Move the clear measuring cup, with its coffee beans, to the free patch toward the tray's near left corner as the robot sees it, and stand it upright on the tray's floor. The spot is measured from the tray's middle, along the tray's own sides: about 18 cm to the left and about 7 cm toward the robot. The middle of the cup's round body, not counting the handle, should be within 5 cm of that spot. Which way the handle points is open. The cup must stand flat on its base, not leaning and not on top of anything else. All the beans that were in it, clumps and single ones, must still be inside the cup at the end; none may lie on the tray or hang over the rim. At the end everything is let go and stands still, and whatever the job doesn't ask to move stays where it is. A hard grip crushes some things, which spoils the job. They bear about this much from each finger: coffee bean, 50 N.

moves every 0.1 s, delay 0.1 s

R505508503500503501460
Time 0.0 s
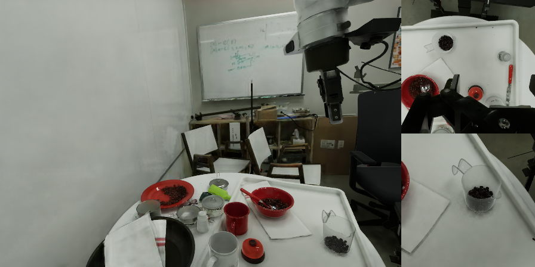C515 R573528355514598489454497411083e668442309

R510515507501505501460
R517526512501509502460
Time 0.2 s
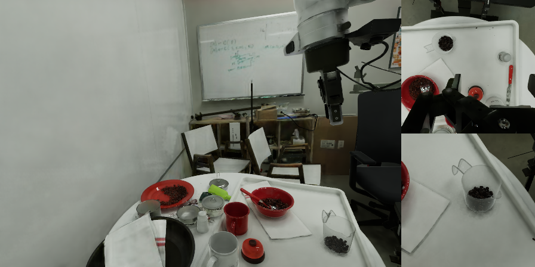C515 R573529355514598489454497411075e668442309

R522533516502512503469
R523531516503512503479
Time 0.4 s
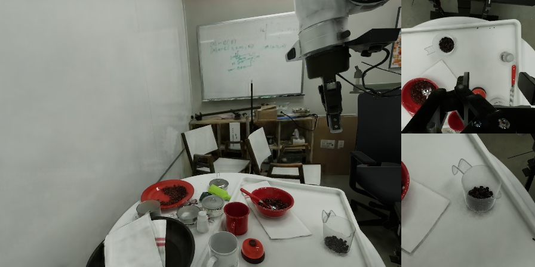C515 R575533357514598488450496413056e669442309

R525531515503513504488
R526531515504513504500
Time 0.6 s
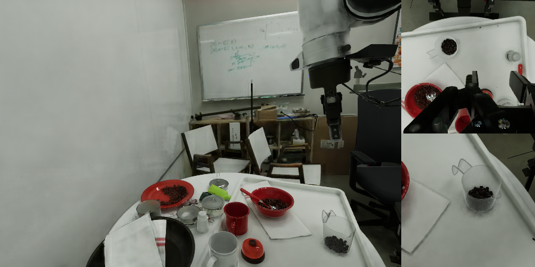C515 R578538360512598488446496416040e670442309

R526532515504514504500
R527534516504514504500
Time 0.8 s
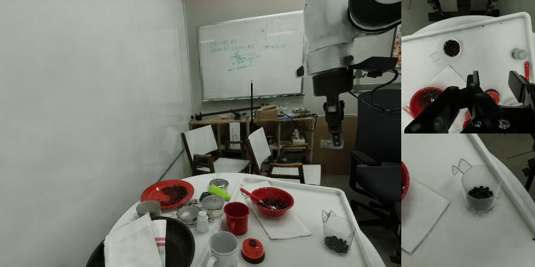C515 R582545363510599488440496420039e671442308

R527535516504514504500
R527535516504514504500
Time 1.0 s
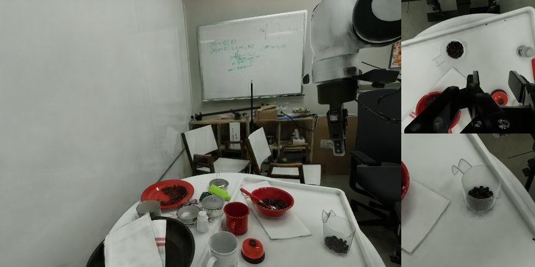C515 R584549364508599488436496423039e672442308

R527536516504514504500
R526536516504514504500
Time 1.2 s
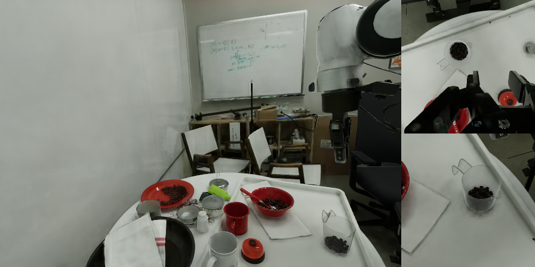C515 R588555367506599489431496428039e672442307

R525535516504514503500
R524536516504514503500
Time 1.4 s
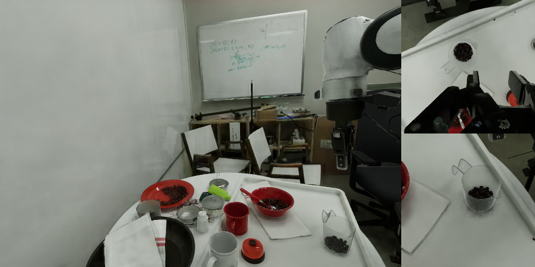C515 R592562369503599490425495434039e672442307

R524538516503514503500
R523539516503514503500
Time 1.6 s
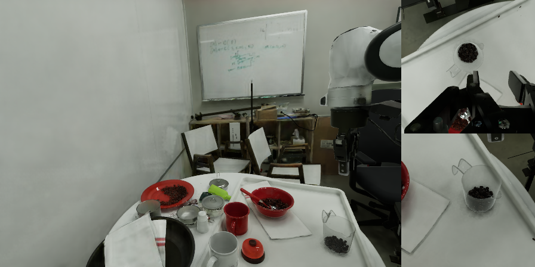C515 R594566371501600491422495437039e672442308

R522541516503514502500
R520543516503515502500
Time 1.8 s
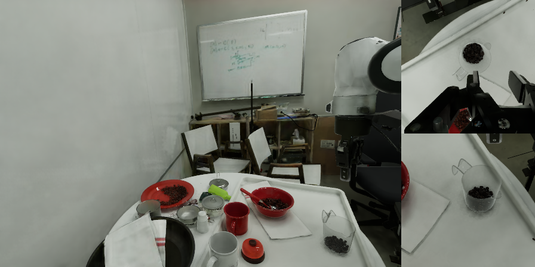C515 R598572373499600492419495442039e671442309

R518542515502514502500
R517542514502514502500
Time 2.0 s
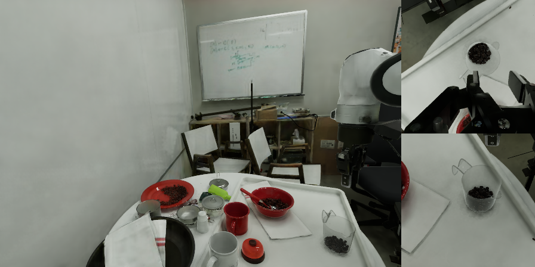C515 R601580376497600494414495449039e667442312

R514540513501513502500
R511536511501511502500
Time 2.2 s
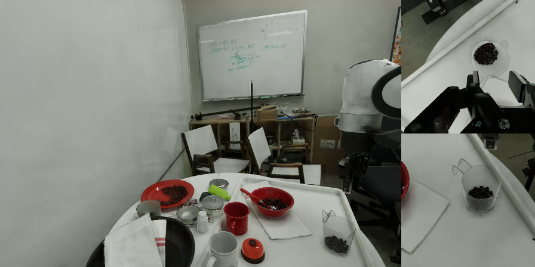C515 R604585377496600495411494454039e664442316

R508527509501509502500
R506523508501506501500
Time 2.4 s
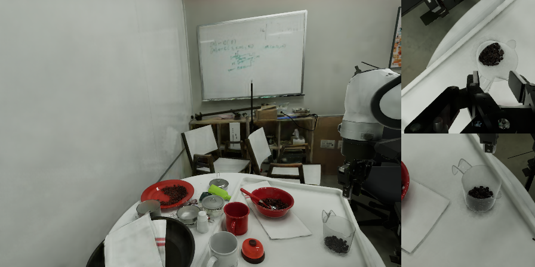C515 R605589378495600496410494457039e661442319

R504519507501503501500
R503517506
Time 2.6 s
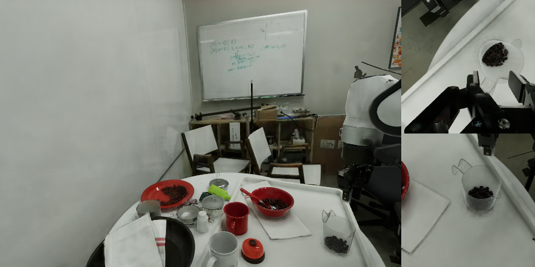C515 R606592379495600496409494460039e659442322

R503515505
R502514504
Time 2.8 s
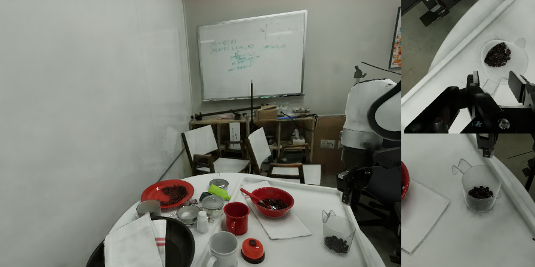C515 R606595379495600497408494461039e657443324

R501510504
R500509503
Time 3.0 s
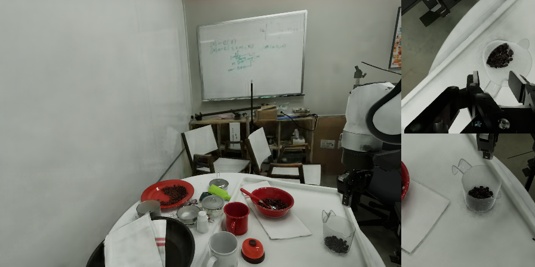C515 R607597379495600496408494461039e655443325

R499509503
R498510503
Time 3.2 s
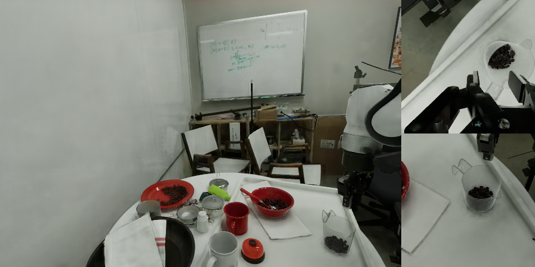C515 R607598379495600496408494461039e654443326

R498508503
R498506503
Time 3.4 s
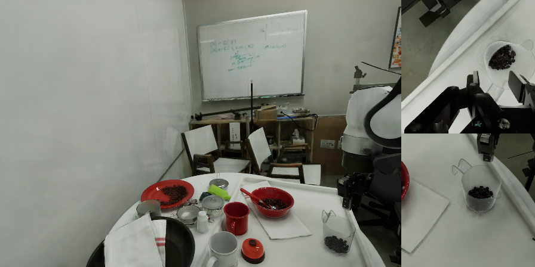C515 R607599379495600496408494461039e653443327

R498503504
R498501504
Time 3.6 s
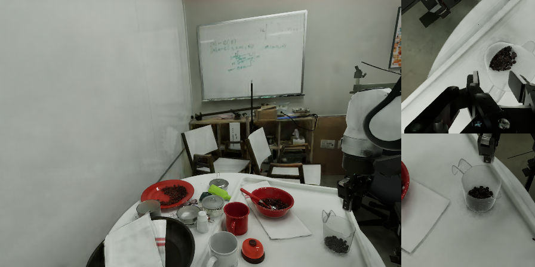C515 R607600379495600496408494461039e652444328

R498500505
R497500505
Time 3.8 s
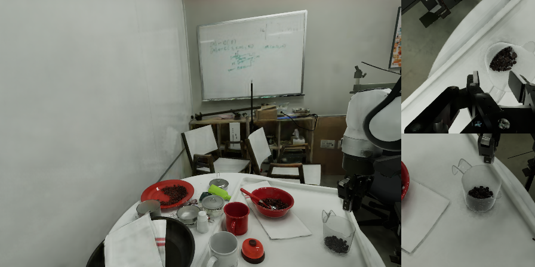C515 R607600379495600496408494461039e652444328

R498500504
R498501503
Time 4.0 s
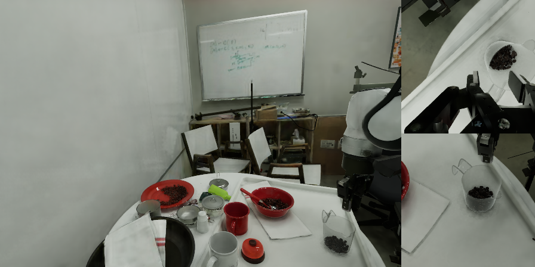C515 R607600380494600497408493461039e652444328

hold
hold
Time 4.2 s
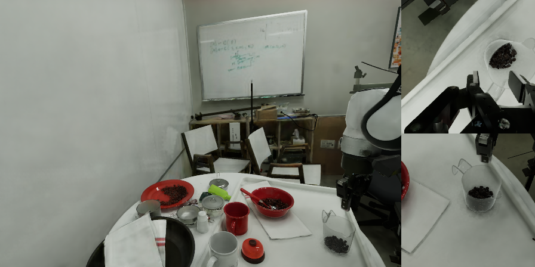C515 R606600380494600497408493460039e651444328

hold
hold
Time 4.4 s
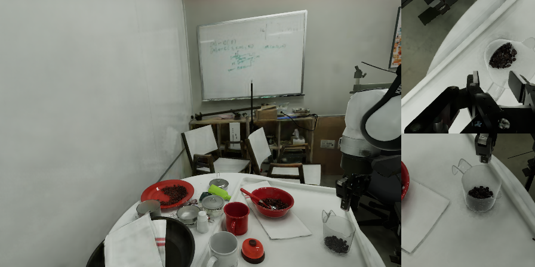C515 R606600380494600497408493460039e651444329

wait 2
R499510499
R498520499
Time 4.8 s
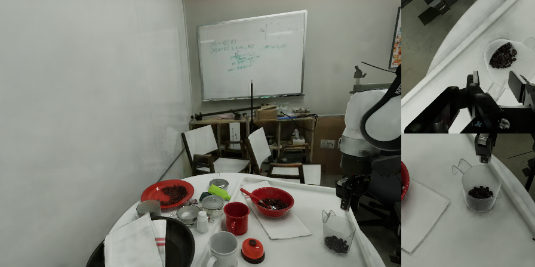C515 R606600380494600497408493461039e651444329

R498530499
R498534499
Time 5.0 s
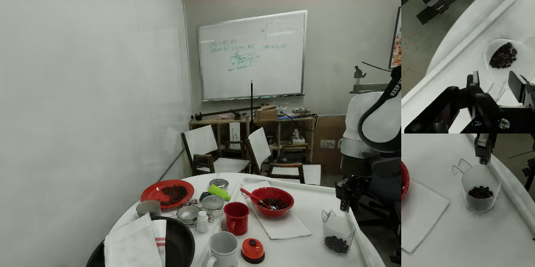C515 R606603380493600497408492461039e647445331

R496533500
R496525501
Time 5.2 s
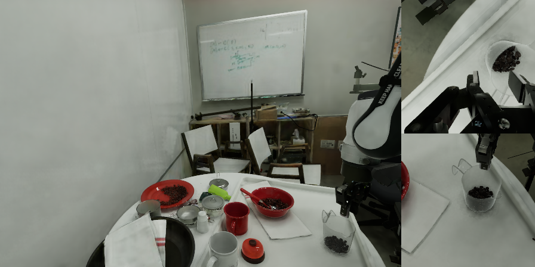C515 R606608380493600497408493461039e642447334

R497520502
R498516503
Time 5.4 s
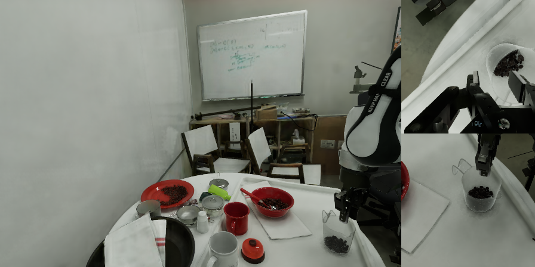C515 R606611379494600497408494461039e639449337

R498513502
R498511502
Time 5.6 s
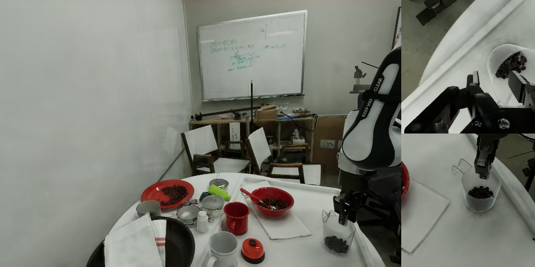C515 R606613380495600497408494460039e637450339

R498508501
R498508501
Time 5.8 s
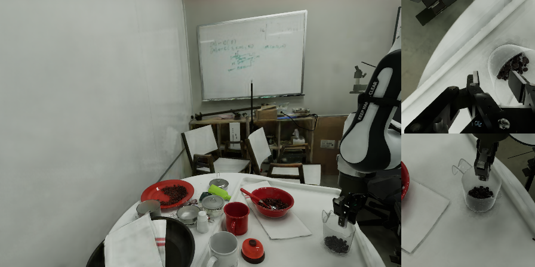C515 R606615380495600497408494460039e636451340

R498508501
R498507501
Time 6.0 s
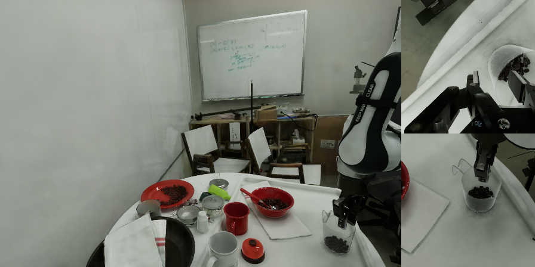C515 R606616380495600497408494460039e635452342

R498506501
R498505501
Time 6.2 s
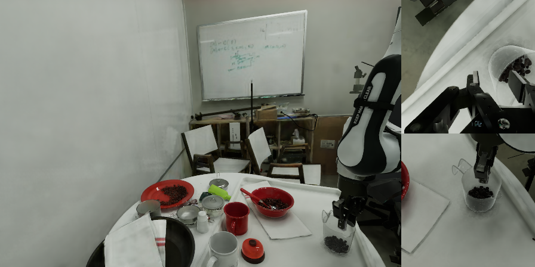C515 R606617380495600497408494460039e634453343

R498503501
R498501501
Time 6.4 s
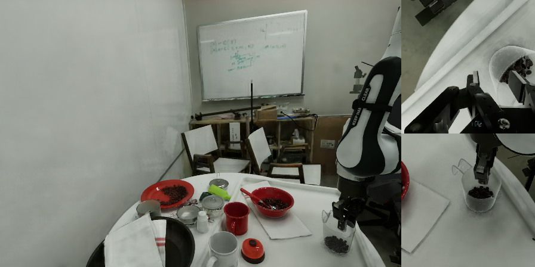C515 R605618380495600497408494460039e634453344

R498500501499501501461
R498499501499501501461
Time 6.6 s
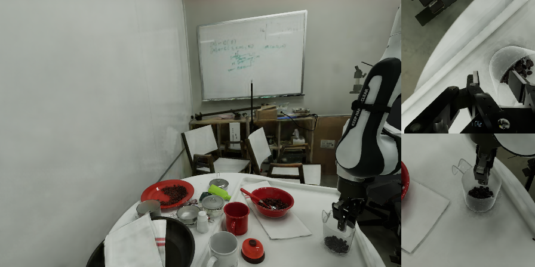C515 R605618380495600497408494460038e633454344

R499499501499501501464
R499499500499500501474
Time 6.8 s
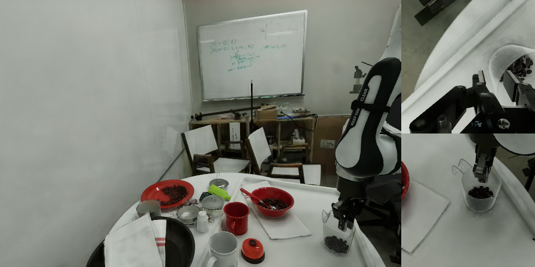C515 R605618380494600497408494461022e634454344

R500500499499500500483
R500500499500500500493
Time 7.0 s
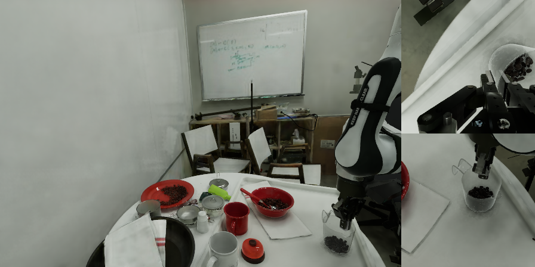C515 R605618380494600497408493461005e634454345

hold
hold
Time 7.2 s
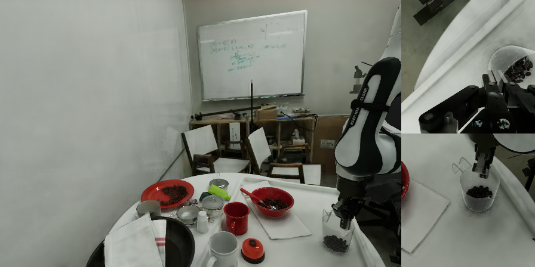C515 R605618380494600497408493461003e634454345

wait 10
R500494499
R500487499
R499476497
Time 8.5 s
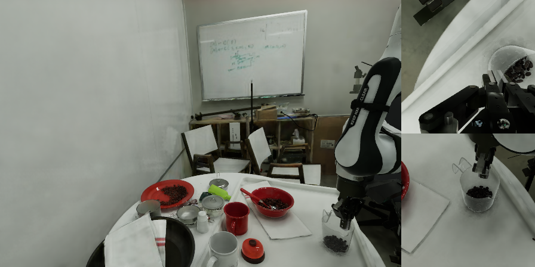C515 R605618380494600497408493461003e634453344

R497465496
R486464486
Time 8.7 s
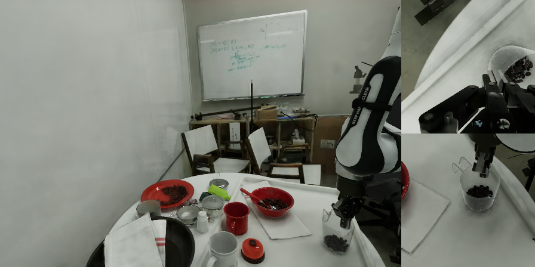C515 R605616381495600497408494460003e635452341

R475468476
R477477475
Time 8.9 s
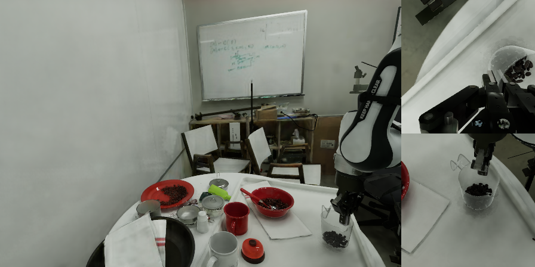C515 R602611379495600497408494460003e637450337

R475485472
R474490472
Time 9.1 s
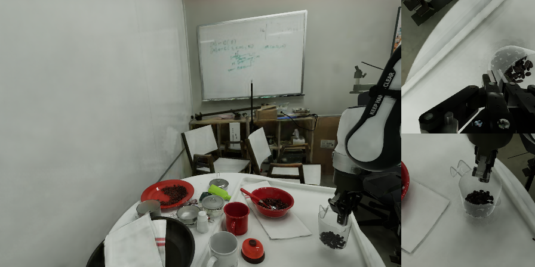C515 R597609374494600497409493460003e638448334

R473493474
R469494472
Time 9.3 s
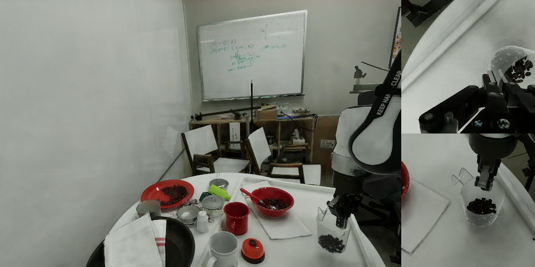C515 R595609371494600497408494460003e637448332

R466494471
R470494477
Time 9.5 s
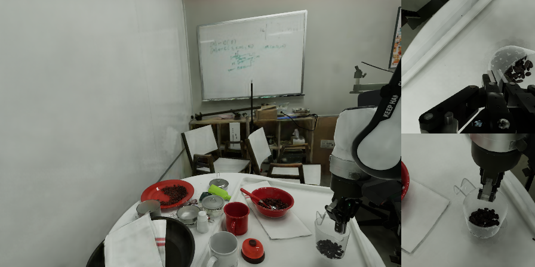C515 R591609366494600497408494460003e636448331

R471494480
R473495484
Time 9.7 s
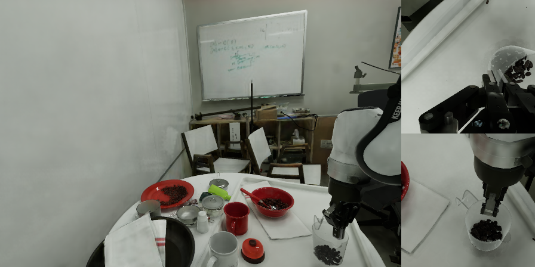C515 R586609362494600497409493460003e635448329

R476496486
R478497488
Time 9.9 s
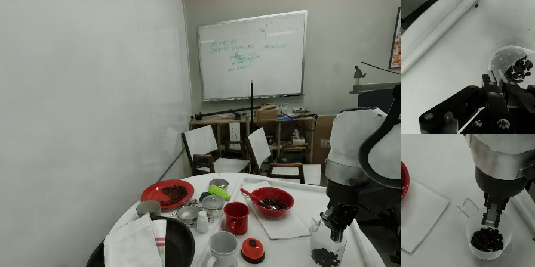C515 R583608359494600497409493460003e634448328

R481498489
R483499492
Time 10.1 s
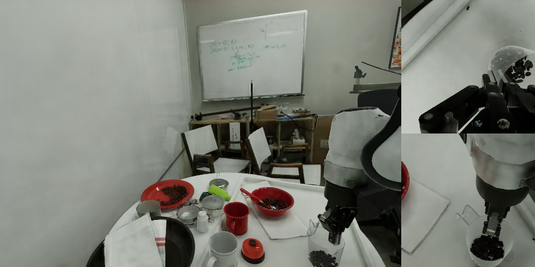C515 R580608357494600497409493460003e634448327

R486500493
R488500496
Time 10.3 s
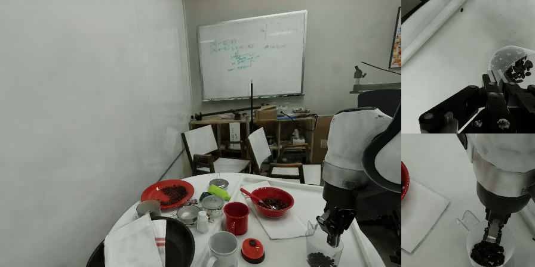C515 R579608355493600497409493460003e633448326

R489500496
R489499496
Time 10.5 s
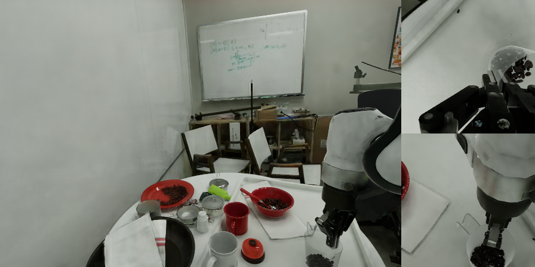C515 R577608354493600497408493460003e633449326

R488499495
R489499495
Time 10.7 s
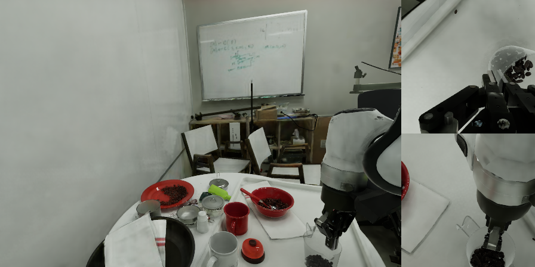C515 R577608354493600497408493460003e632449326

R491499497
R493499499
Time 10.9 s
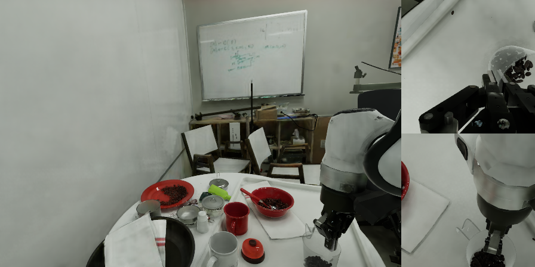C515 R576608353493600497408493460003e632449326

R495499501
R496499501
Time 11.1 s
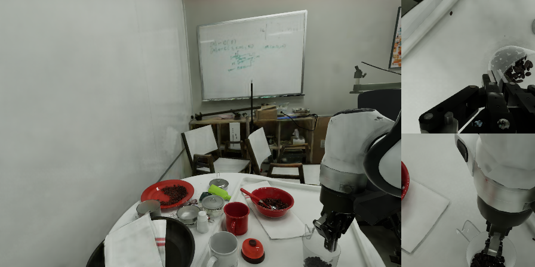C515 R575608352493600497408493460003e632449326

R496499501
R498500502
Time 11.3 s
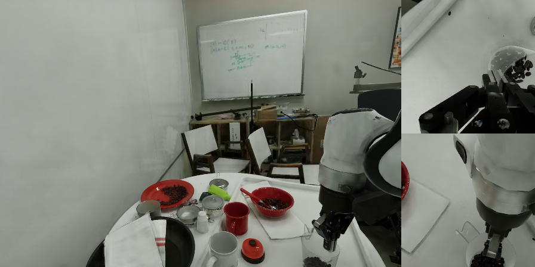C515 R574607352494600497408493461003e632449326

hold
hold
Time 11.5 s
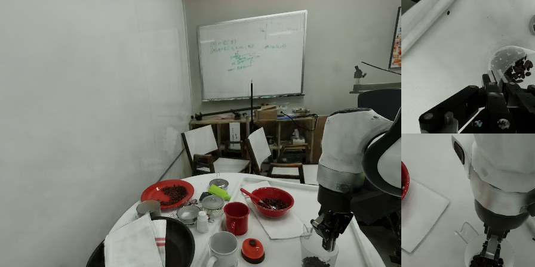C515 R574607353494600497408493461003e632449326

hold
hold
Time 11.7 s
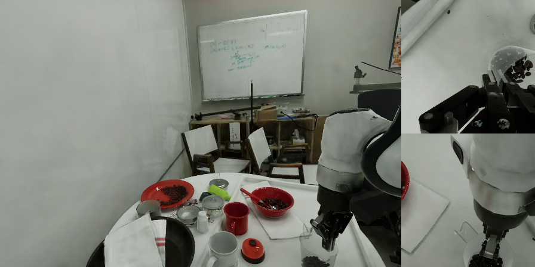C515 R574608353494600497408493461003e632449326

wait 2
R500508500
R500514500
R500517500
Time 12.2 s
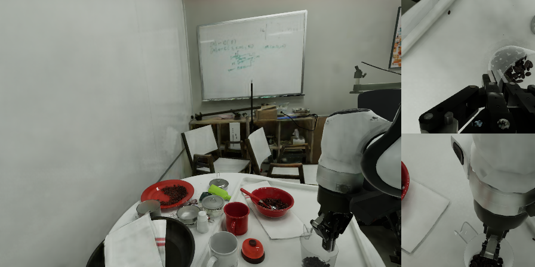C515 R574608353495600497408494461003e631449326

R498518501
R498517503
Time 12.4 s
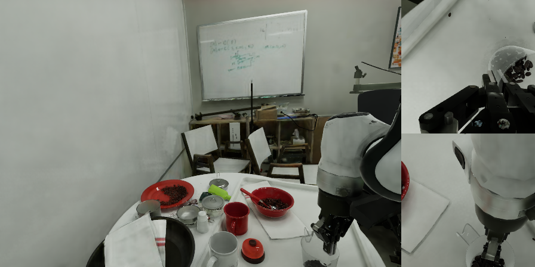C515 R575611352496600496408495462003e628451327

R498515504
R498513505
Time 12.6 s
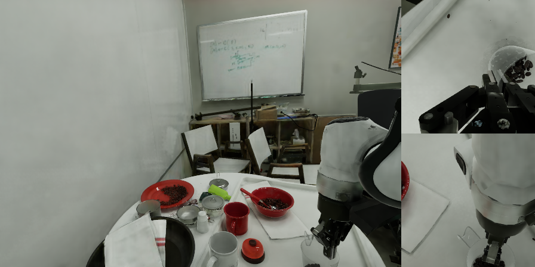C515 R575613352496600496408495462003e626452328

R498512505
R498511504
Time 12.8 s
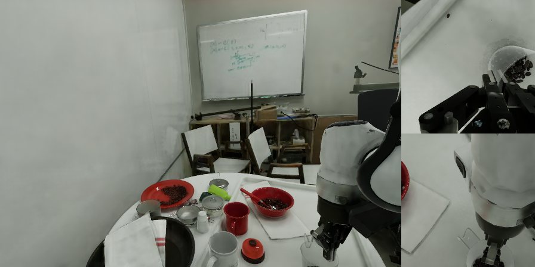C515 R575615352496600496408495462003e625453329

R498509504
R498507504
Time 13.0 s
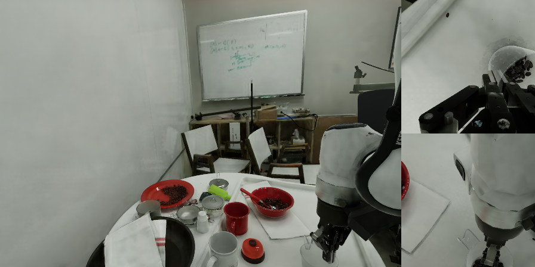C515 R575616352496600496408495462003e623454330

R499506504
R499504504
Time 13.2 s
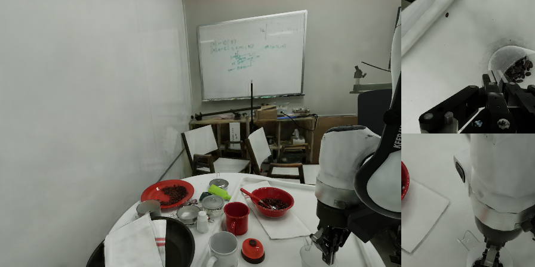C515 R574617352496600496408495462003e622455330

R499502504
R499501504
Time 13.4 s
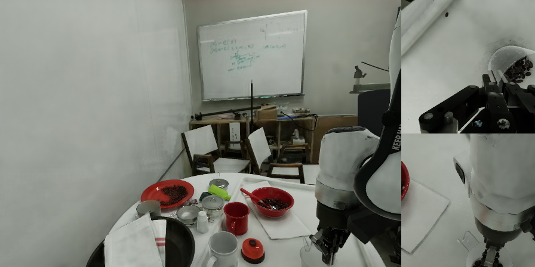C515 R574618352496600496408495462003e622455331

R499501504
R500501503
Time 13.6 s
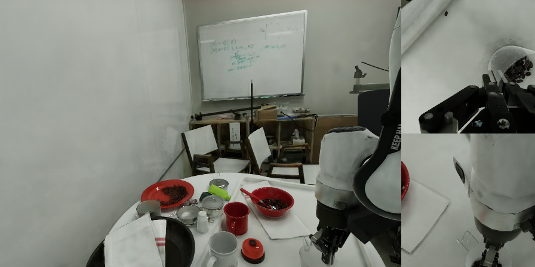C515 R574618352495600496408494462003e622455331

R500501502
hold
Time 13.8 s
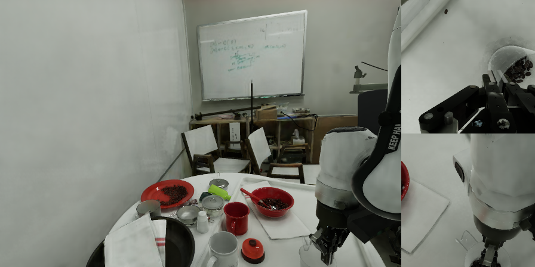C515 R574618353494600497408494461003e622455332

hold
hold
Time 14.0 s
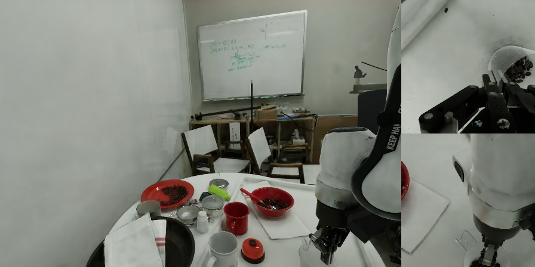C515 R574618353494600497408493461003e622455332

hold
R501500499500500500523
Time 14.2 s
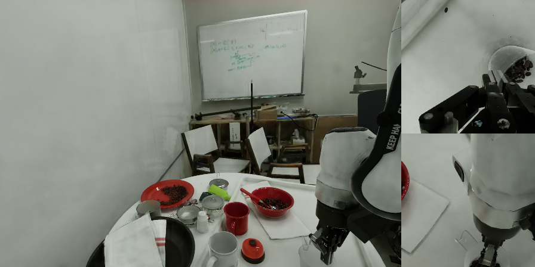C515 R574618353494600497408493461003e622455332

R501500499500500500523
R501500500500500500521
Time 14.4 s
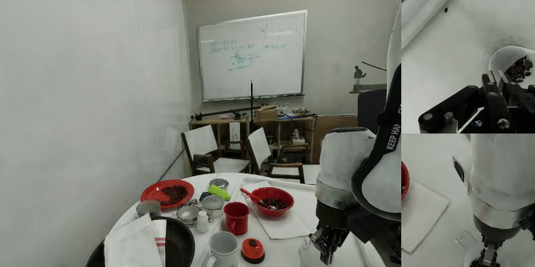C515 R574618353494600497408493461009e622455332

R501500500500500500512
hold
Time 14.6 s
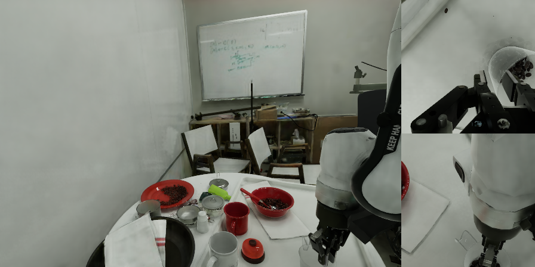C515 R574618353494600497408493461025e621455332

hold
hold
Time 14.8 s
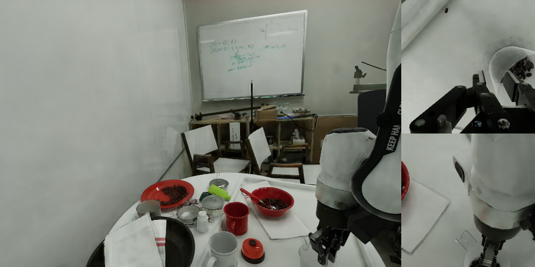C515 R574618353494600497408493461026e622455332

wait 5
R501491500
R501484500
R502466501
R505451500
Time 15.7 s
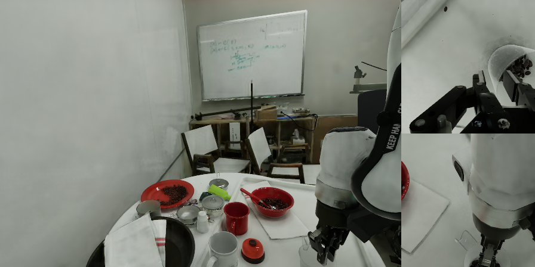C515 R574616354493600497408493461026e623454331

R507434497499500499540
R509422494499501499540
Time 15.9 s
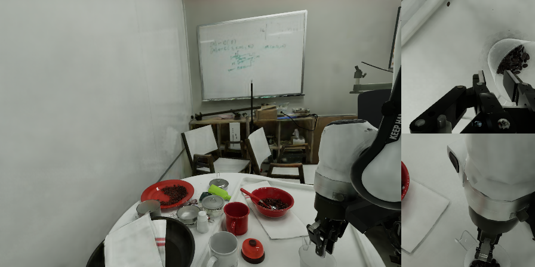C515 R573612355494600498409493460027e627452329

R510425491499501500540
R512434491499502500540
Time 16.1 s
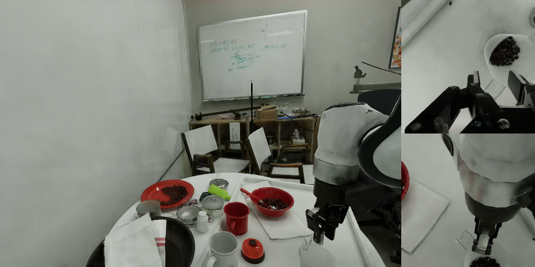C515 R573602356494600498409493459042e637447325

R513456490499502499536
R512476491499502499527
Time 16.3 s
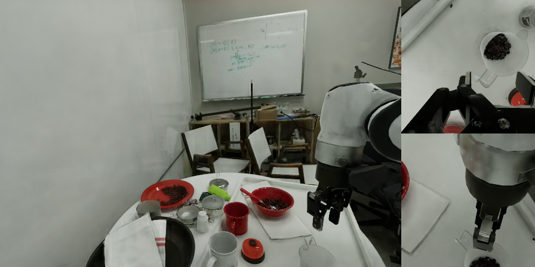C515 R574590355492600497409492459065e649443321

R510491493499502498518
R508498495499502497509
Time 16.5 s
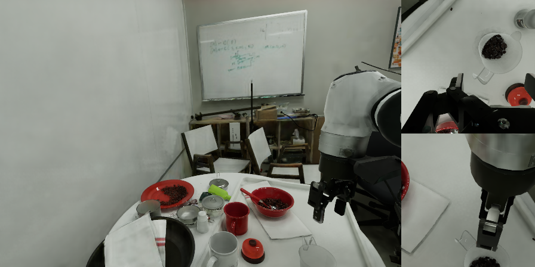C515 R574588355491600497409491460078e653443320

R507500496499501497500
R505500497500501497500
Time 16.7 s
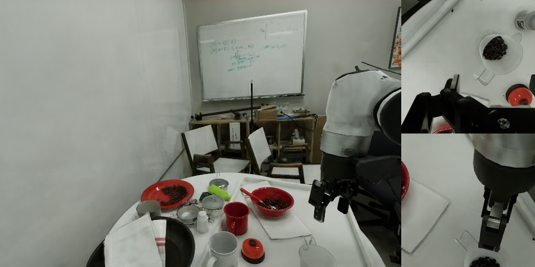C515 R575588354492600497409491460083e654442320

R503499497
R501498497
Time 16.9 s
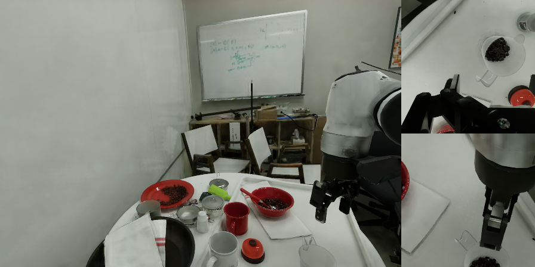C515 R576588354493600497409493460083e654442320

R500498498
R500498499
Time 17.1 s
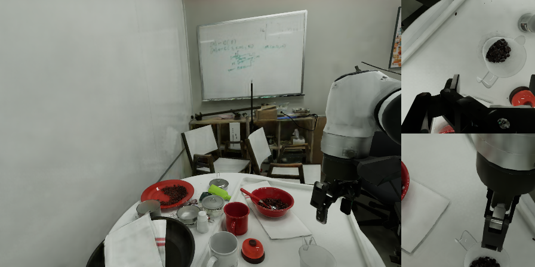C515 R576588354494600497408493460083e654442320

hold
hold
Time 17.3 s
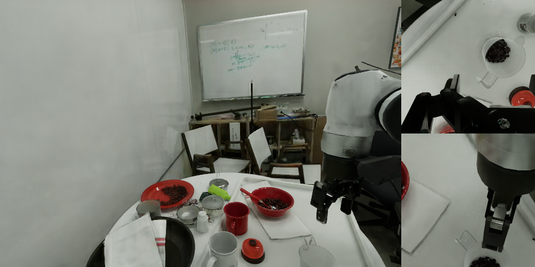C515 R576588353494600497408493461083e655442320

hold
hold
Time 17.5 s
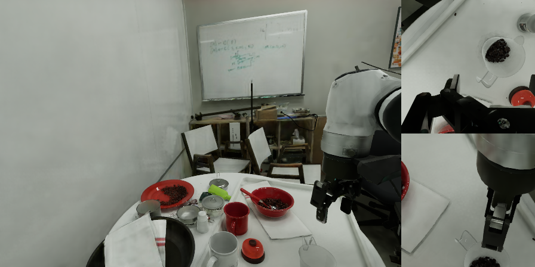C515 R576588354494600497408493461083e655442320

hold
hold
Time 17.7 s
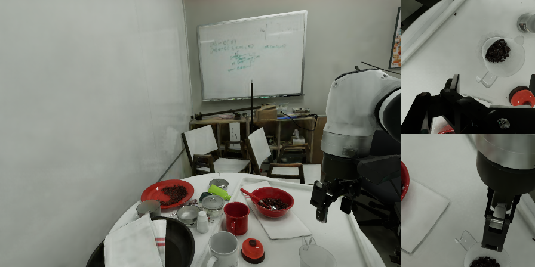C515 R576588354494600497408493461083e655442320

hold
hold
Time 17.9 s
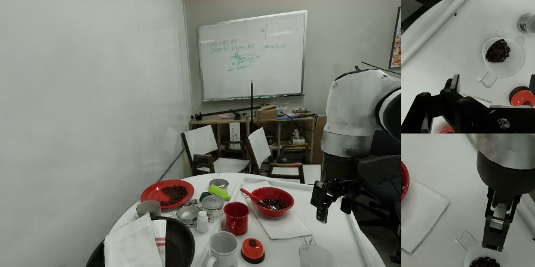C515 R576588353494600497408493461083e655442320

hold
hold
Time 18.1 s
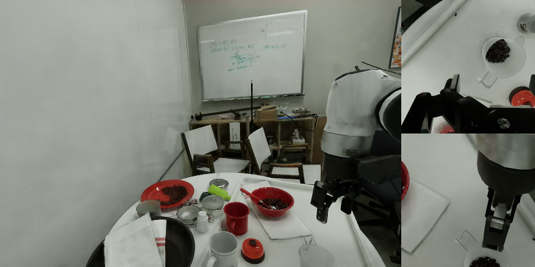C515 R576588353494600497408493461083e655442320

hold
hold
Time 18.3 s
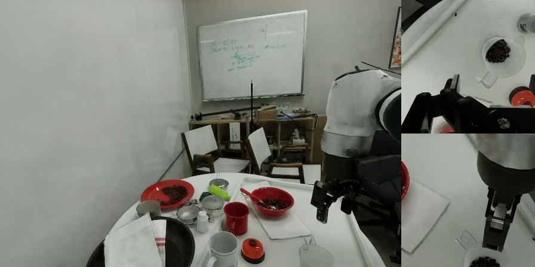C515 R576588353494600497408493461083e655442320

hold
hold
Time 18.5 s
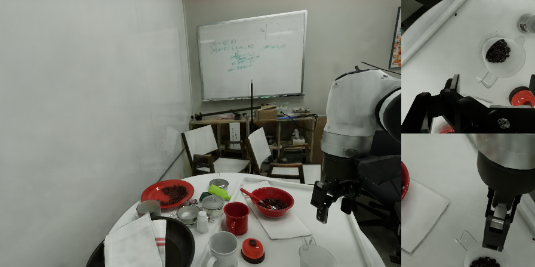C515 R576588353494600497408493461083e655442320

done
